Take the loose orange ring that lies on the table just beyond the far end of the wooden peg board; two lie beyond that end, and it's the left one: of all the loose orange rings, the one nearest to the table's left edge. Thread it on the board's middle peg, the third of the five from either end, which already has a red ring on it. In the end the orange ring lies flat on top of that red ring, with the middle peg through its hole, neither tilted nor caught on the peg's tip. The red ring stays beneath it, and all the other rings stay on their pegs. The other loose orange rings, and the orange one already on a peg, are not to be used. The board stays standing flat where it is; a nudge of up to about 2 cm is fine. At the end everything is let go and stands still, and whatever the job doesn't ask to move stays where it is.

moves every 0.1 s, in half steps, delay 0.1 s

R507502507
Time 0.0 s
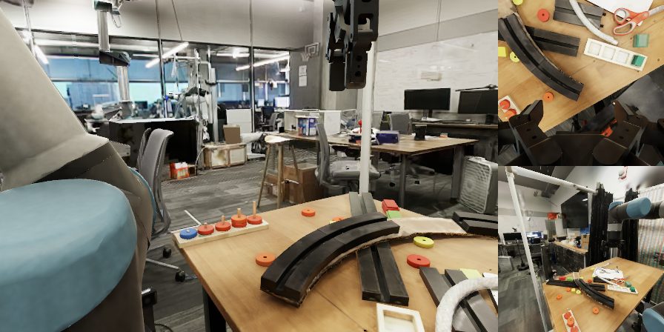C512 R530499346500600501493501400085

R523508526500494500500
R546518556500488500500
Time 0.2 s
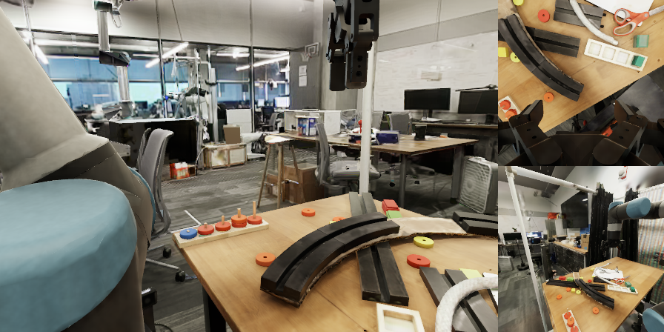C512 R531499347500600501493501400085

R565532588500480500500
R576550623500476500500
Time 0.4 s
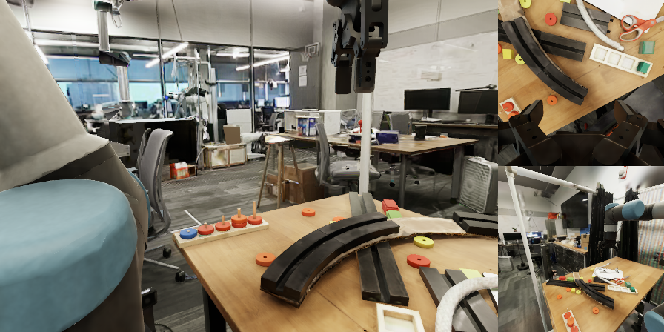C512 R535501352500600501498501400085

R577572653498472502500
R568596682498470502500
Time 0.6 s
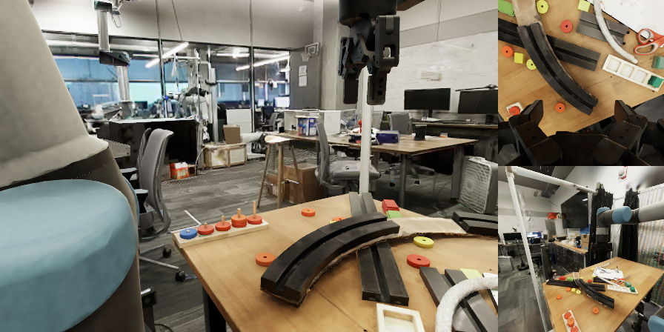C512 R543505364501600501506501400085

R550618702498468500500
R525638715500468500500
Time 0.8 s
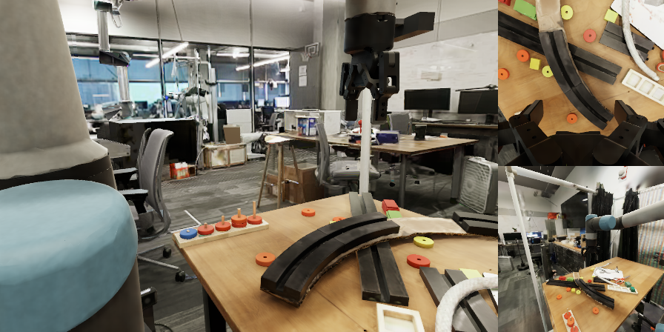C512 R549514381500600501515501401085

R497654713498470500500
R471662702498472502500
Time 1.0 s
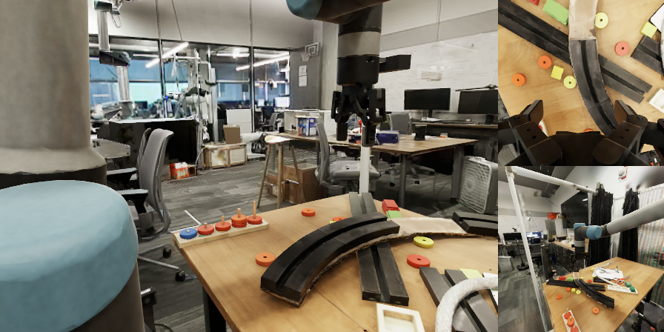C512 R551527401500600501525501403085

R453658679498474500500
R446642648500476500500
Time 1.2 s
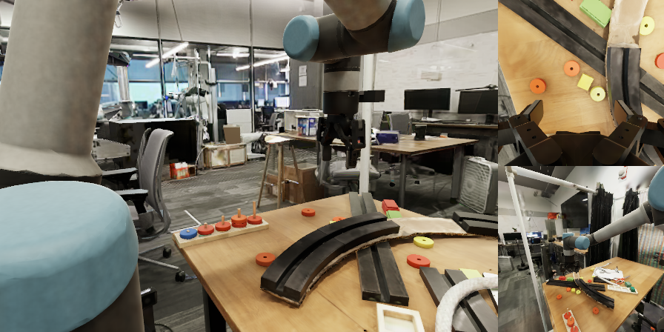C512 R549541419500600500534500406085

R448614608500482500500
R462574564498490502500
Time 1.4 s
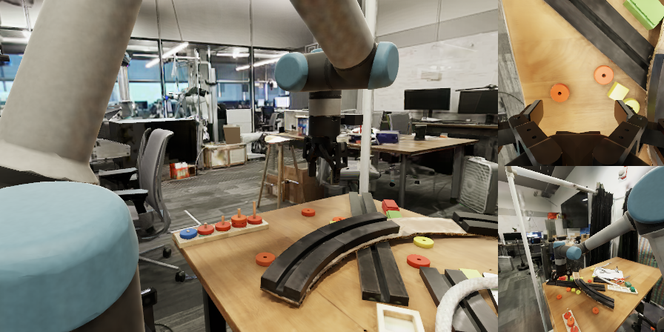C512 R544554432501600500540500409085

R481534528
R493512507
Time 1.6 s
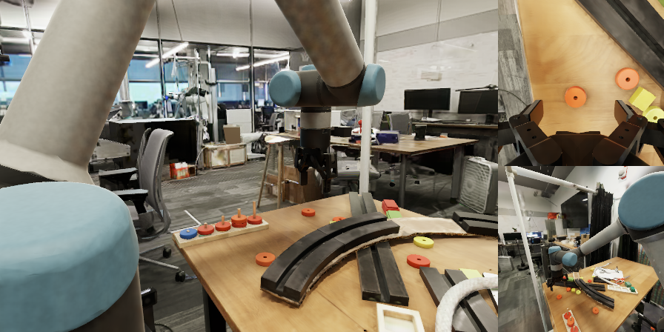C512 R541559437500600500543500410085

R496504498
R496506498
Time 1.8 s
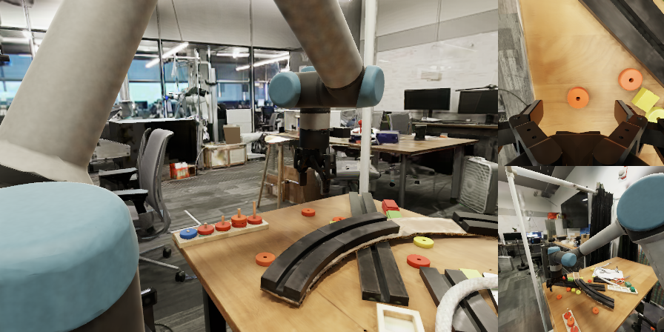C512 R541560438500600500543500410085

R496506498
R496506498
R496504498
R498502498
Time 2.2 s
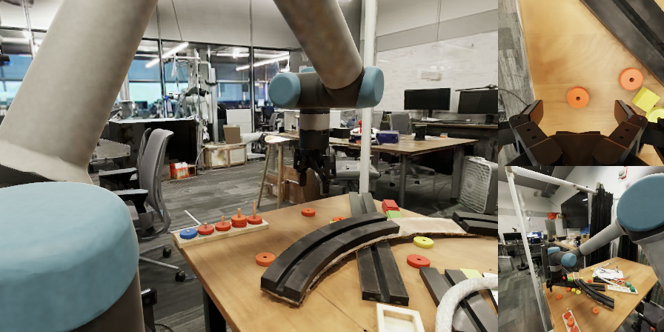C512 R541560438500600500543500410085

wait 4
R496512498500500500463
R492520499500500500463
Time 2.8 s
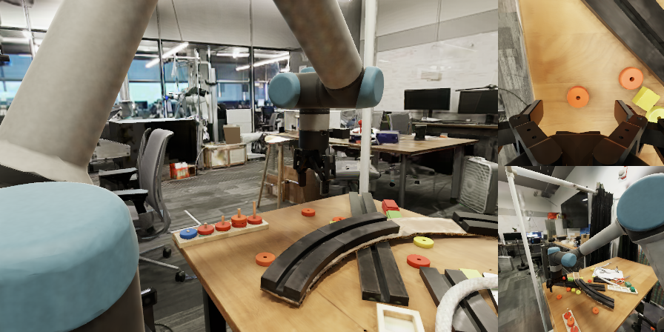C512 R541560438500600500543500410084

R490528497500500500465
R490526499500500500481
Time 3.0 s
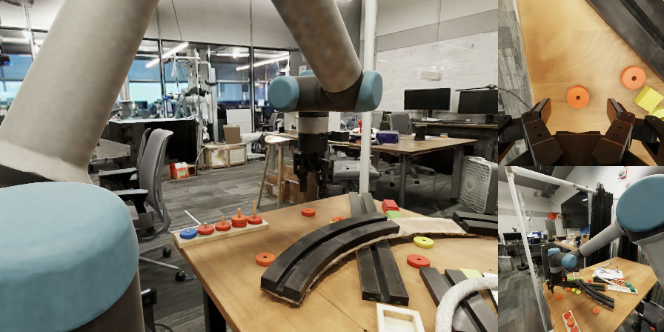C512 R540562438500600500543500410060

R492526499
R494526501
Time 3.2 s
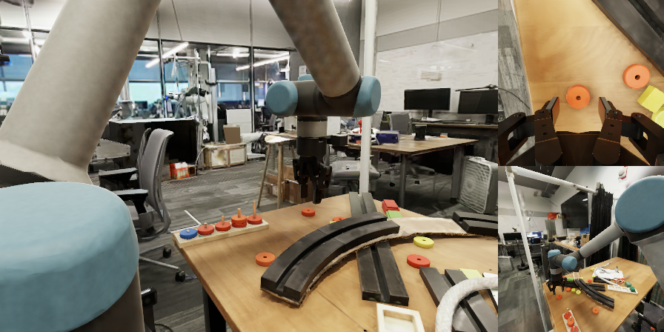C512 R539565437500600499543500410048

R496526498
R498526500
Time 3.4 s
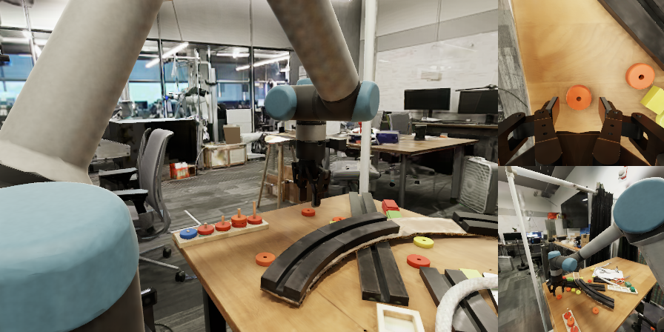C512 R538567437500600499543500410048

R498524500
R500522502
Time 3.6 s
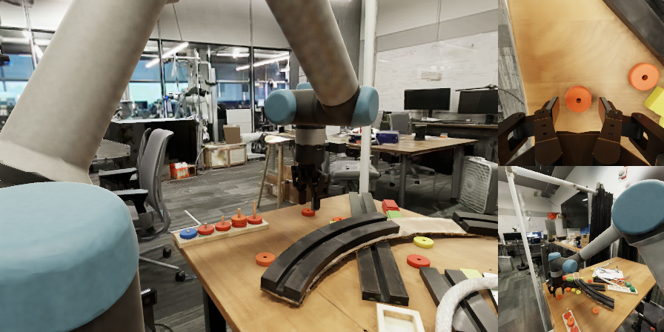C512 R538569437500600499543500410048

R500516500
R500512502
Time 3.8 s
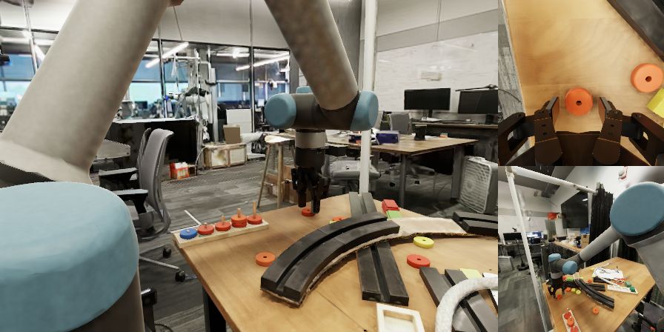C512 R538571437500600499543500410048

R500508500
R500506500
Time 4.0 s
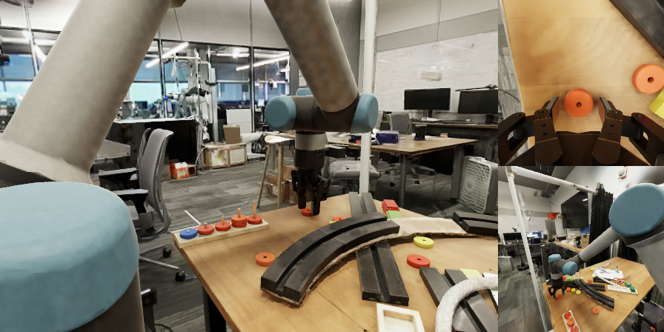C512 R538572437500600499543500410048

hold
R502502502
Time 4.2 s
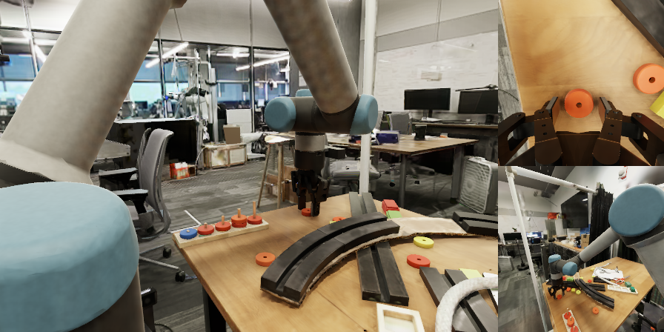C512 R538573437500600499543500410048

hold
R502498502
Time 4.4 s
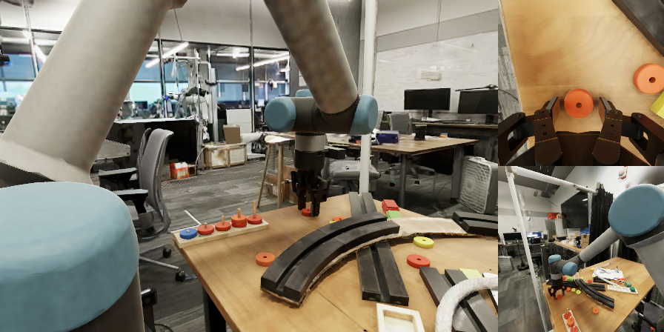C512 R538573437499600499543500410048

R500494502502500500460
R500492500502500500460
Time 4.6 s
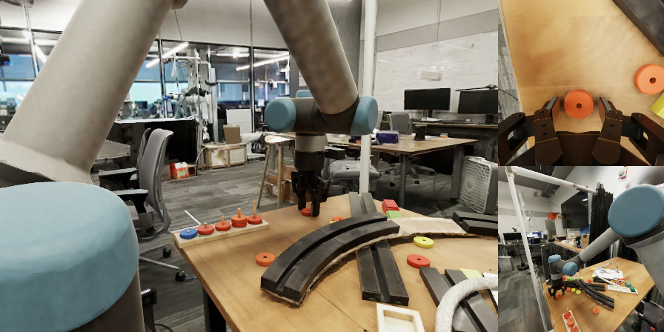C512 R538573437499600499543500410047

R502488500502500498460
R502486500500500498466
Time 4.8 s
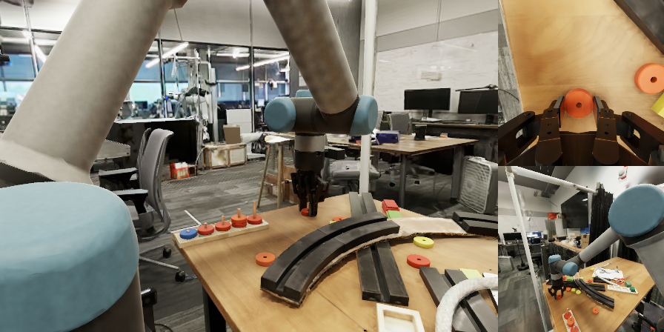C512 R538573437499600500543500410034

R504482502500500498466
R502478502500500500466
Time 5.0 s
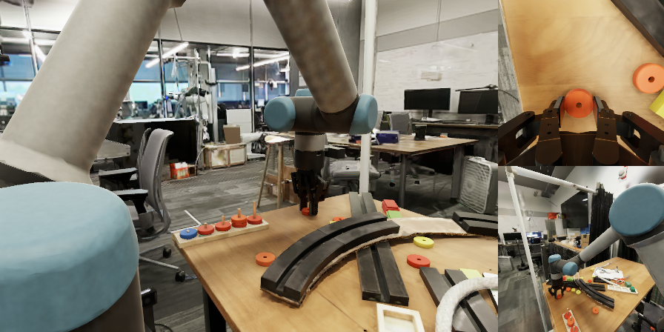C512 R538572437500600499543500410034

R502470502
R502464502
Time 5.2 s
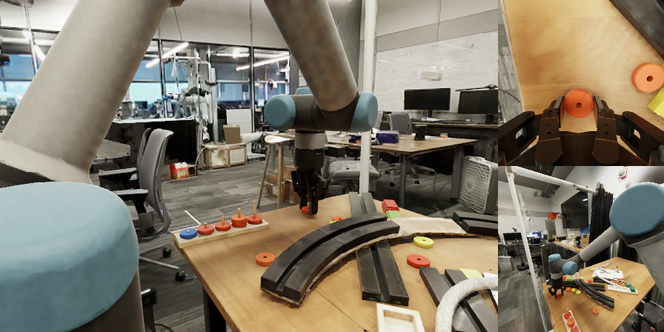C512 R538571437499600499543499410034

R502460502
R504458502
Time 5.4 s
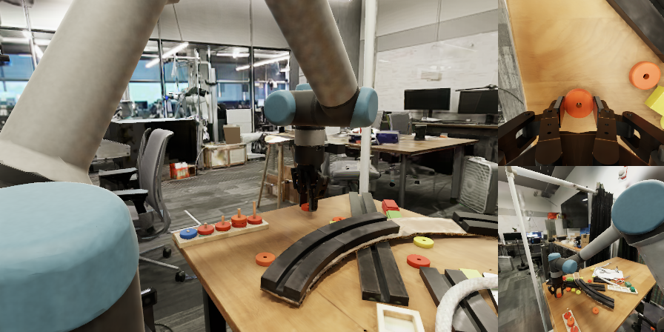C512 R538569437499600499543499410034

R504458502
R504458504
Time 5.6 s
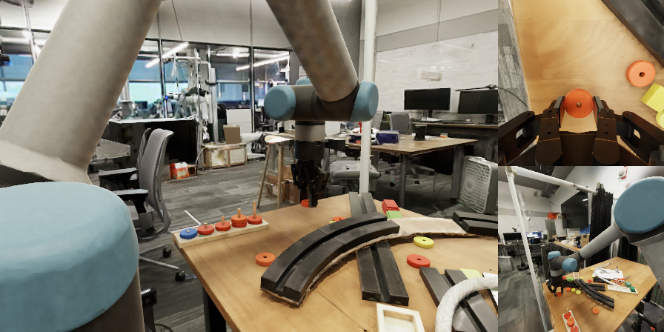C512 R538566437499600499543499410034

R502470504
R502480502
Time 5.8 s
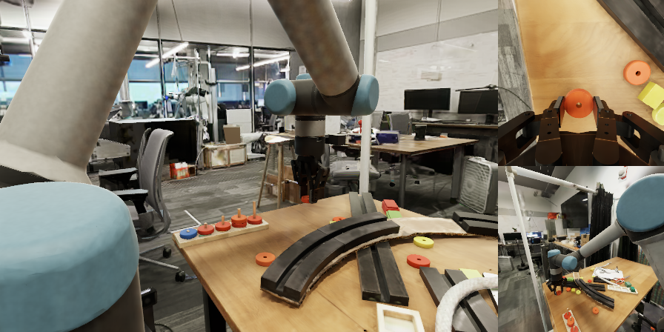C512 R538563437499600499543499410034

R502490502
R502490502
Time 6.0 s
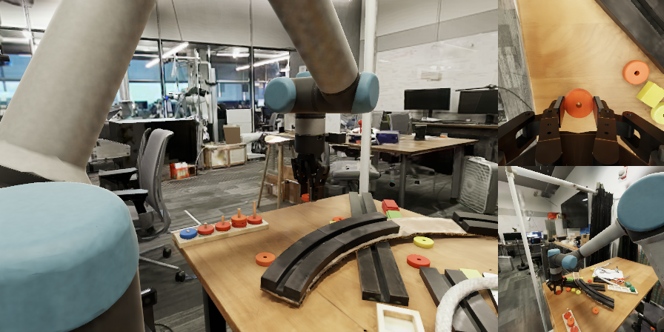C512 R538563437499600499543500410034

R502490502
R502492502
R502494500
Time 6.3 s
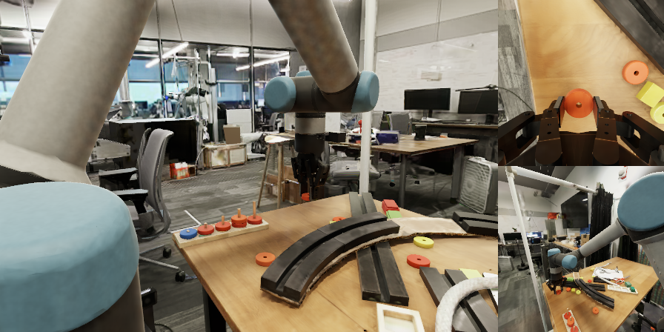C512 R538562437500600499543500410034

R502496500
hold
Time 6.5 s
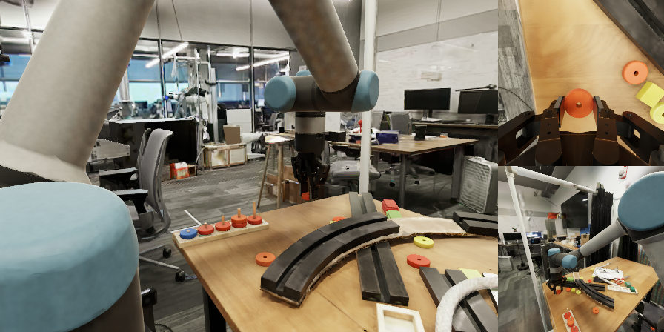C512 R538562437500600500543500410034

hold
hold
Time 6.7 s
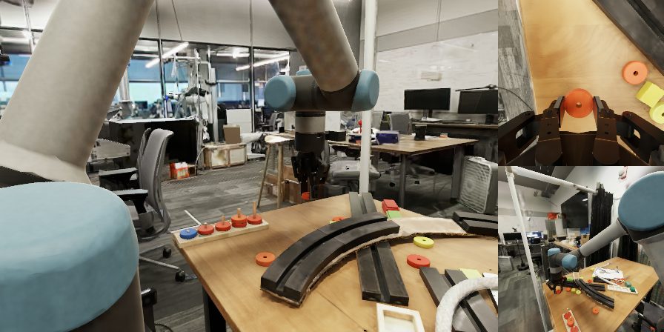C512 R538562437500600500543500410034

R475486492
R409454473
R323422439
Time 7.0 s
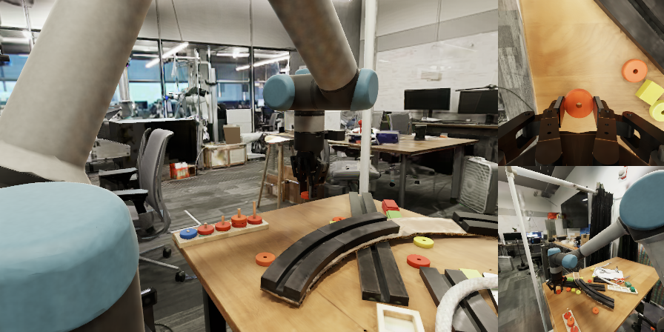C512 R535560436500600500543500410034

R265408400
R257420373
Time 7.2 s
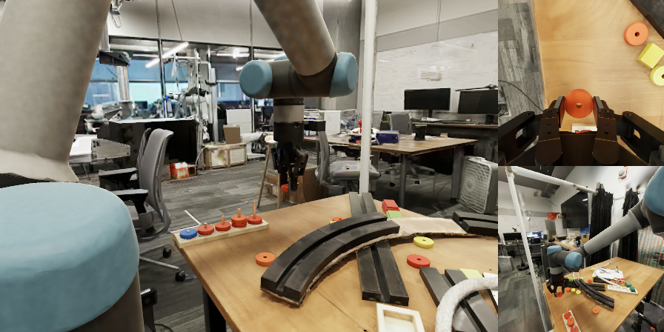C512 R518552430500600500543500410034

R293442374
R360470405
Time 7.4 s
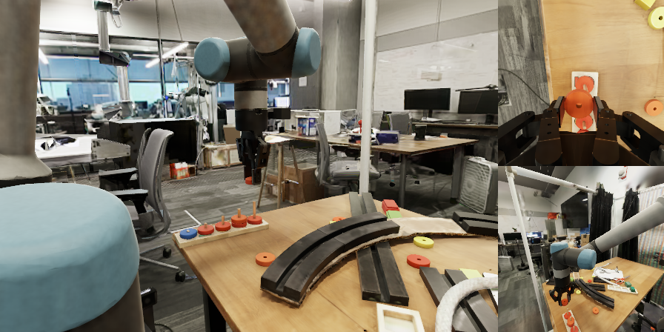C512 R496545419500600500543500410034

R435490454
R481502486
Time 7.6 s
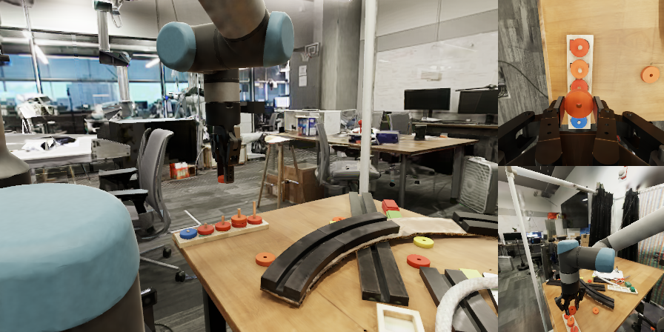C512 R485542411500600500543500410034

R496504498
R498504498
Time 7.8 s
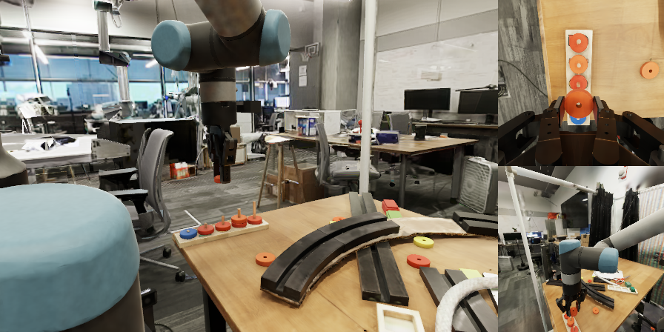C512 R484542410500600500543500410034

R498504498
R498504498
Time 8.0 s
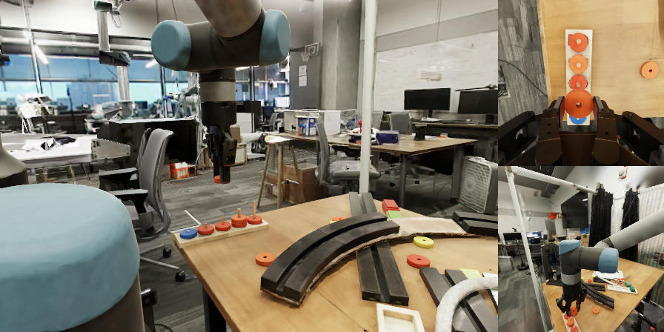C512 R484542410500600500543500410034

R498504500
hold
hold
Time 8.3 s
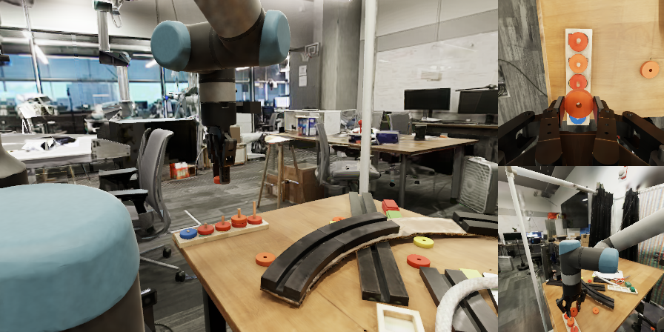C512 R484542410500600500543500410034

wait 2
R500524502
R501572506500502500490
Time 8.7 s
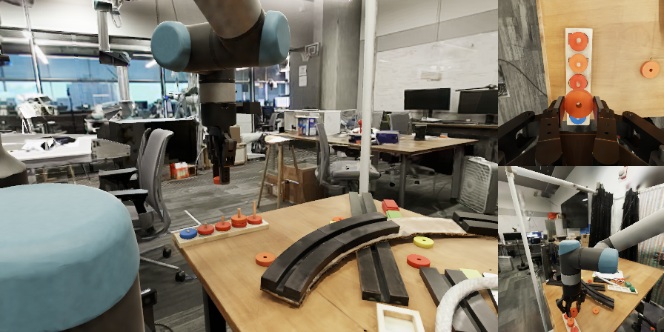C512 R484543410500600500543500410034

R498616504
R496608500
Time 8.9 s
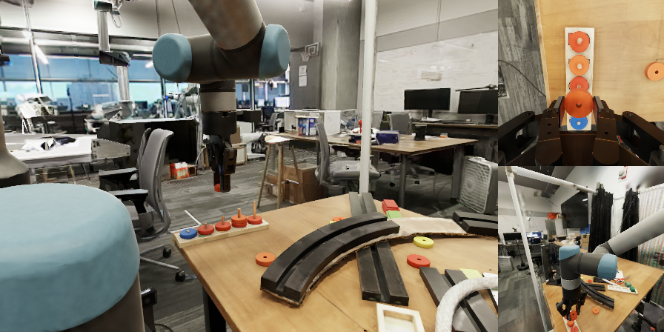C512 R484550410500600500543500409034

R496558496
R498516498
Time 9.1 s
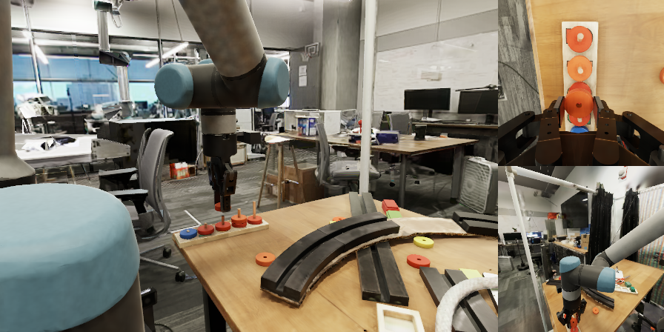C512 R483559410500600500542500409034

hold
hold
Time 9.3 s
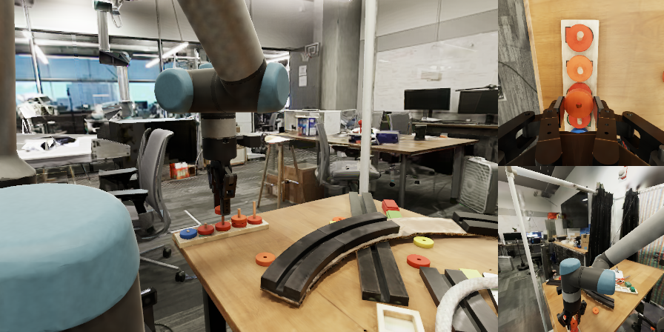C512 R483560410500600500542500409034

hold
R500502498
R500506498
R500506500
R500508500
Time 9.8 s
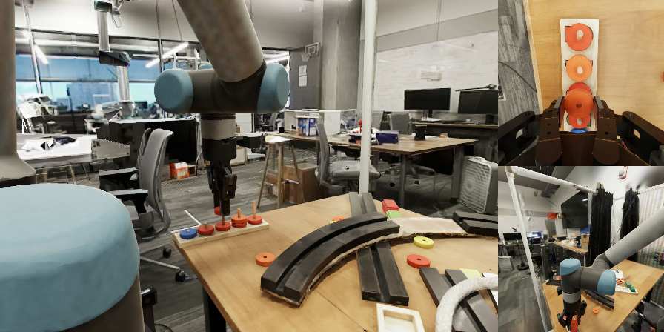C512 R483561410500600500542500409034

R500506500
R502506500
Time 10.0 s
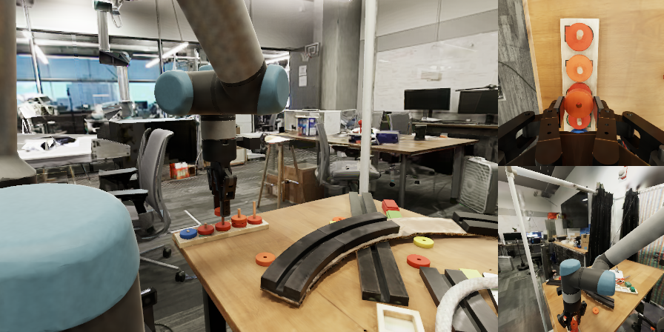C512 R483561410500600500542500409034

R502506500
R500508500
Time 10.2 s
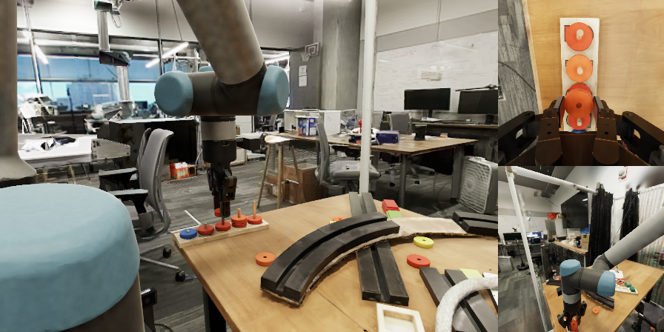C512 R483562410500600500542500409034

R500508500
R502508500
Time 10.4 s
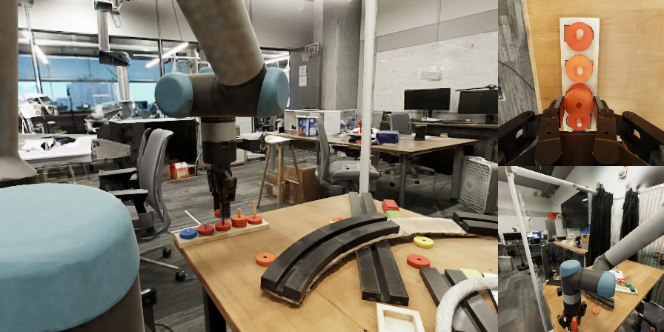C512 R483562410500600500542500409034

R502508500
R502508500
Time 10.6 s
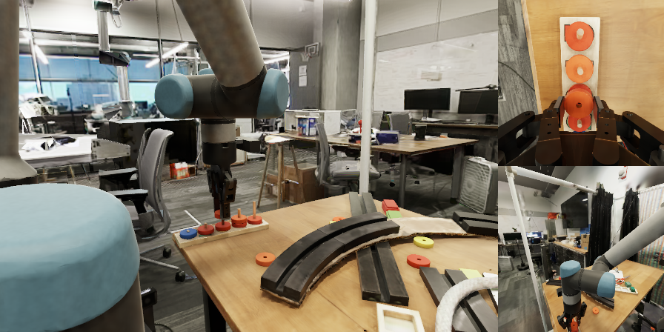C512 R483563410500600500542500409034

R502508500
R502508500
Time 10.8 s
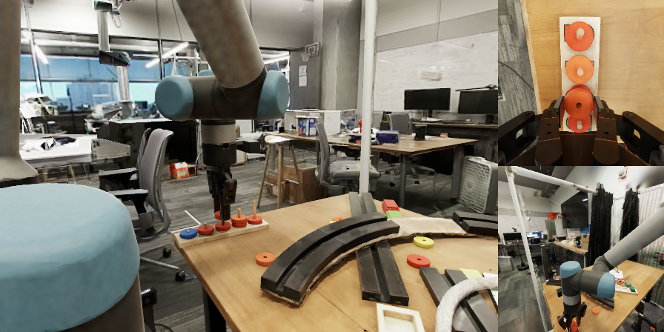C512 R483564410500600500542500409034

R500508500
R500506498
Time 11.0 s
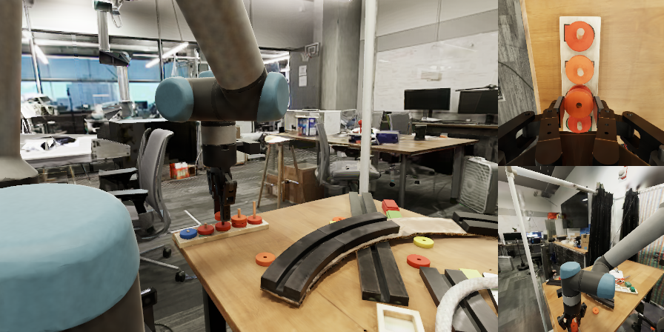C512 R483564410500600500542500409034

R502504498
R502504500
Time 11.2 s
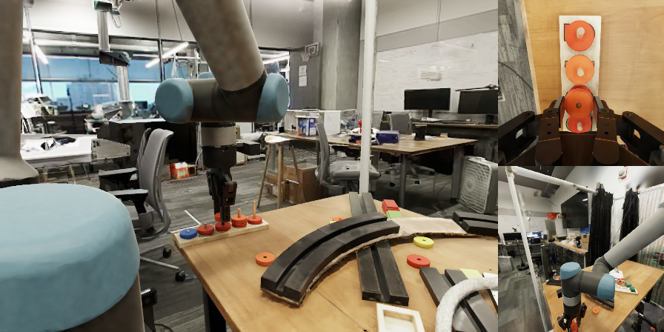C512 R483565410500600500542500409034

R502506500
R502506500
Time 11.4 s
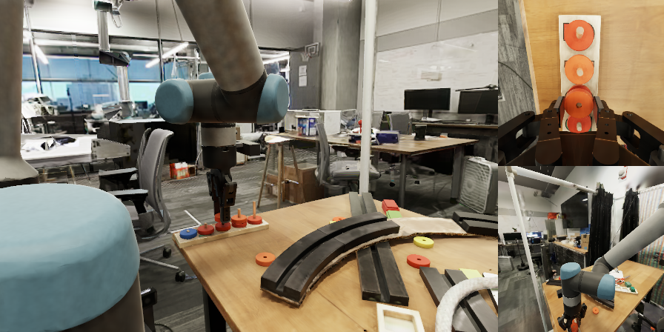C512 R483565410500600500542500409034

R502504500
R502504500
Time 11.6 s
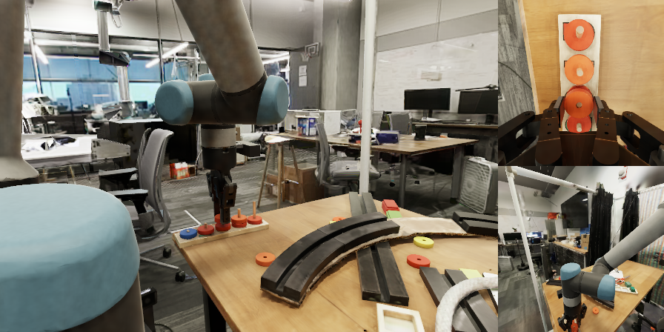C512 R483565410500600500542500409034

R502504500
R502506500
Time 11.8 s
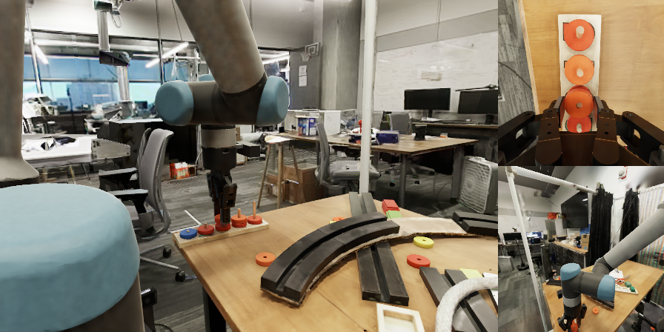C512 R483566410500600500542500409034

R502506500
R502504500
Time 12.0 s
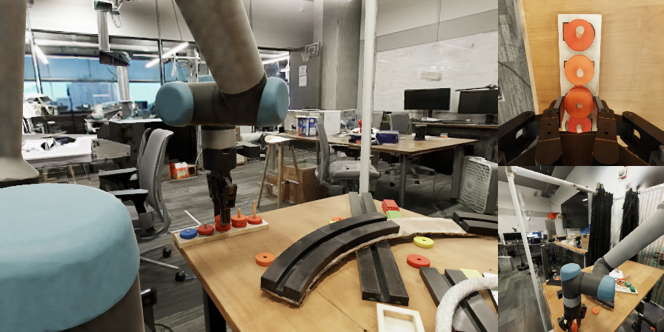C512 R483566410500600500542500409034

R502504500
R502506500
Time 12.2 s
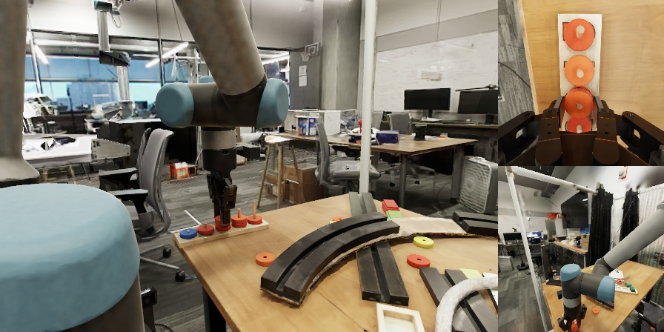C512 R483566410500600500542500409034

R502506500
hold
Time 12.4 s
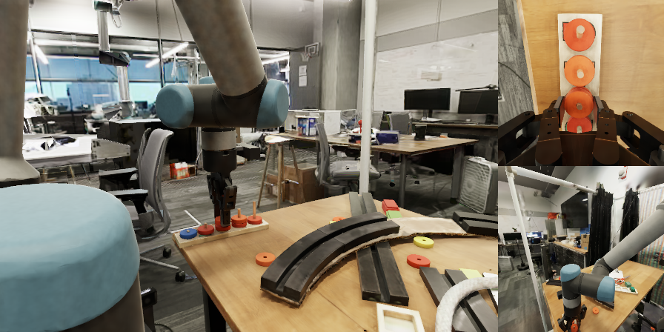C512 R483567410500600500542500409034

hold
hold
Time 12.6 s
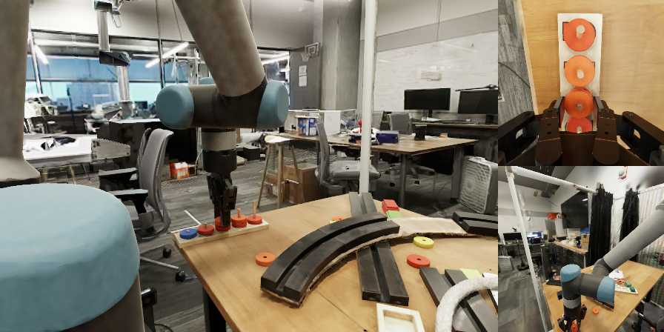C512 R483567410500600500542500409034

hold
R500500500500502500540
R500498500500502500540
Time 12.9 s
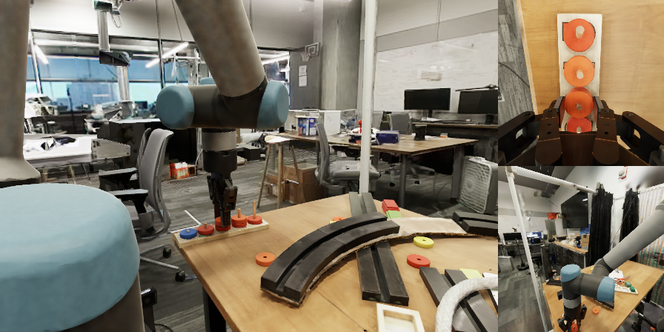C512 R483567410500600500542500409034

R500496500500500500540
R500496500500500500540
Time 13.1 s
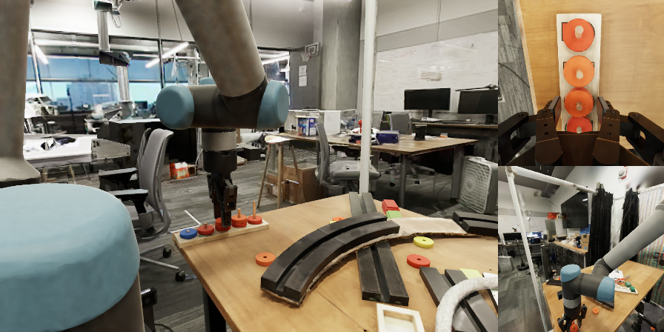C512 R483567410500600500542500409050

R500488500500500500529
R500482502502502500517
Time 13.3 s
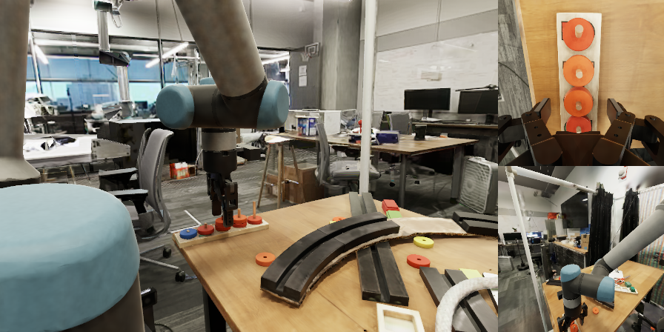C512 R483567410500600499542500409068

R500472502502500500505
R502468504
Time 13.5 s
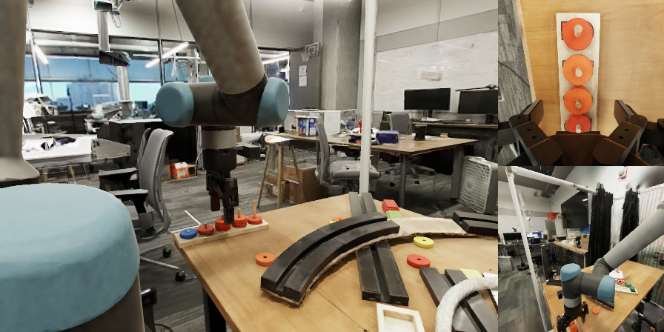C512 R483566410500600500542500409084

R502462502
R502460502
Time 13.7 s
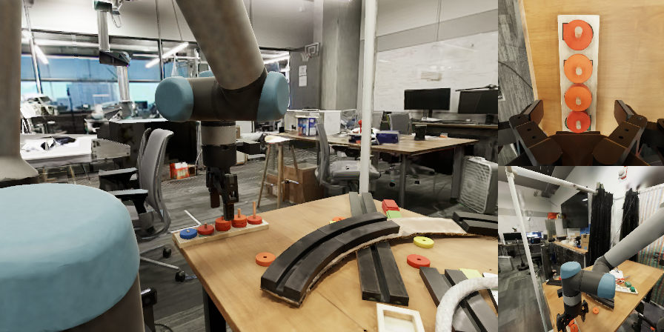C512 R483563410500600500542500409084

R500460502
R500460504
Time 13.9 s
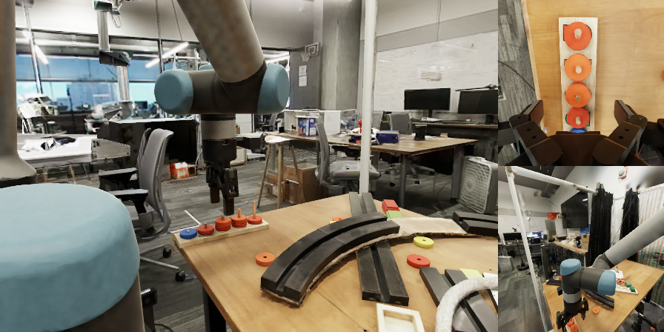C512 R483561410500600500542500409084

R500462504
R500464504
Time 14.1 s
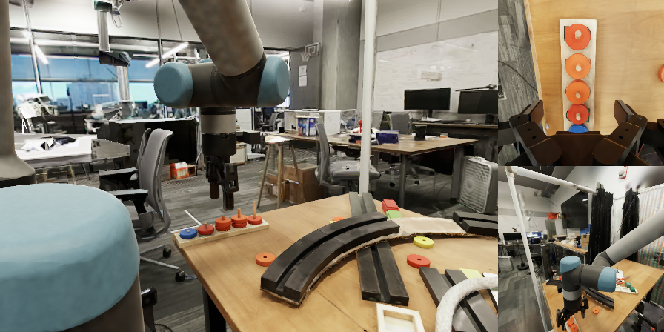C512 R483557410500600499542500409084

R500476504
R500484504
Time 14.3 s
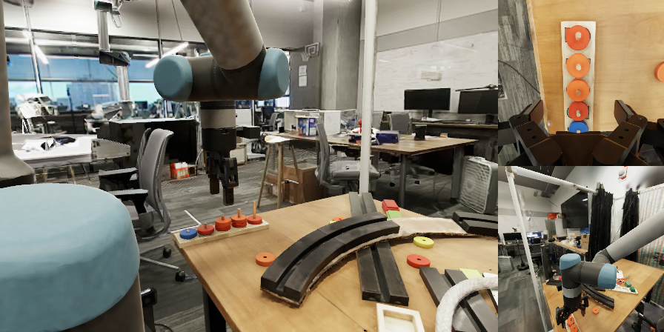C512 R483555410500600500542500409084

R500492504
R500492502
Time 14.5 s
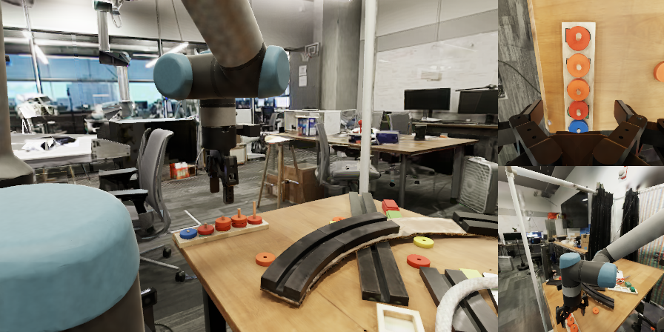C512 R483554410500600500542500409084

R500494502
R500494502
R500496502
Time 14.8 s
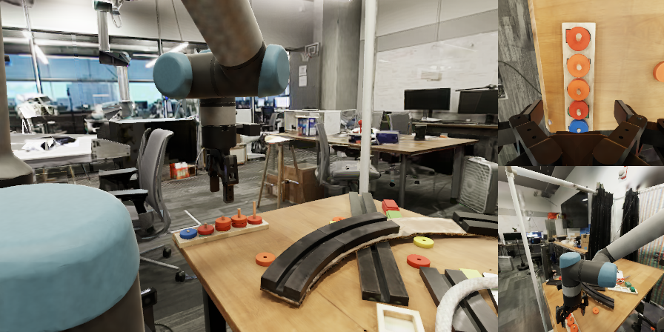C512 R483554410500600500542500409084

hold
hold
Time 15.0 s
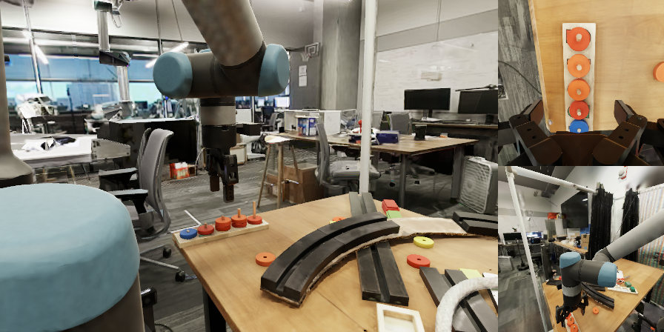C512 R483554410500600500542500409084

hold
hold
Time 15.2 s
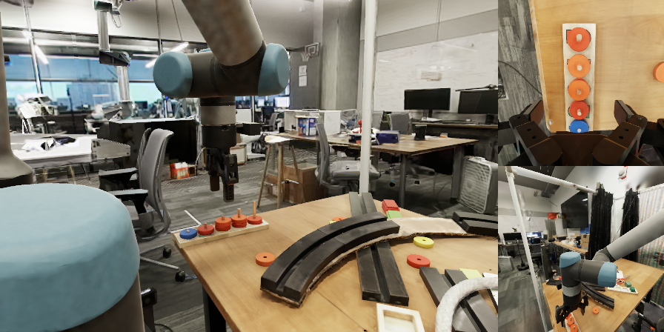C512 R483554410500600500542500409084

hold
hold
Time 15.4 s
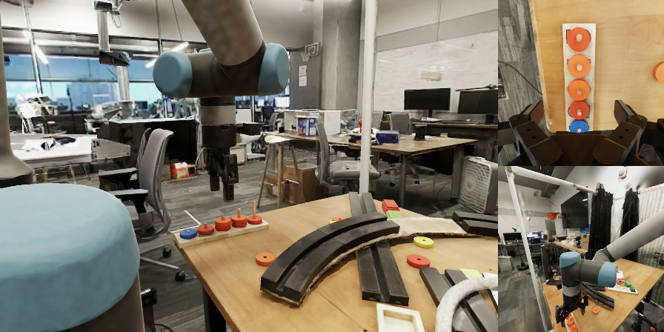C512 R483554410500600500542500409084

hold
hold
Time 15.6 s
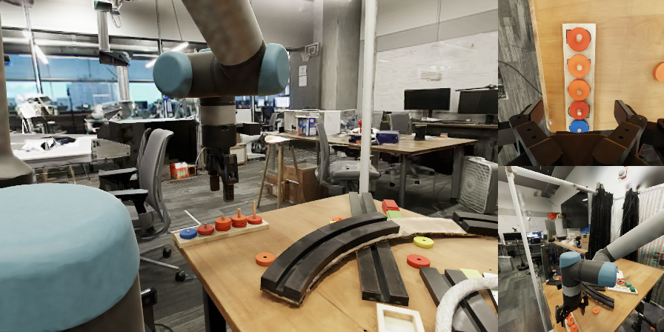C512 R483554410500600500542500409084

hold
hold
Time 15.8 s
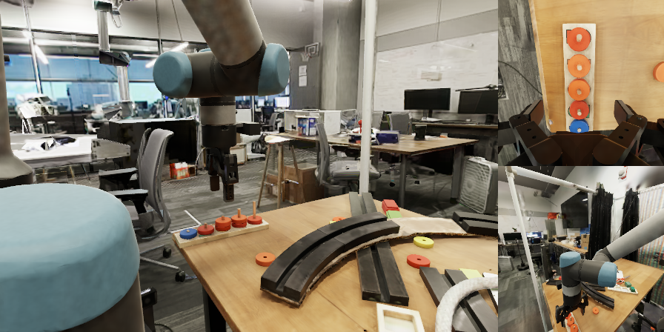C512 R483554410500600500542500409084

hold
hold
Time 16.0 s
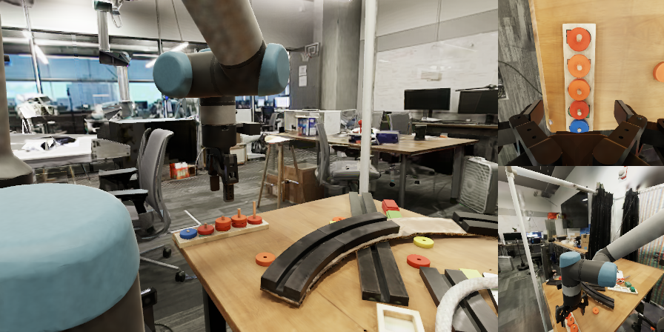C512 R483554410500600500542500409084

hold
hold
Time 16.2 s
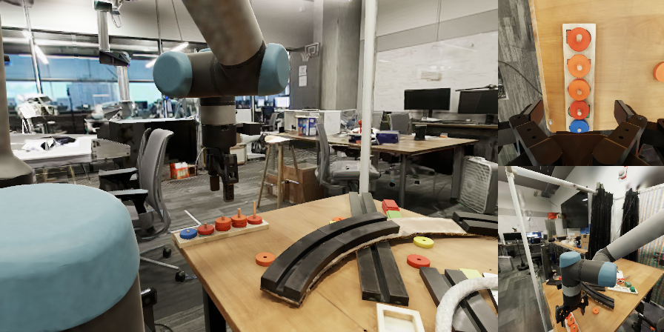C512 R483554410500600500542500409084

done
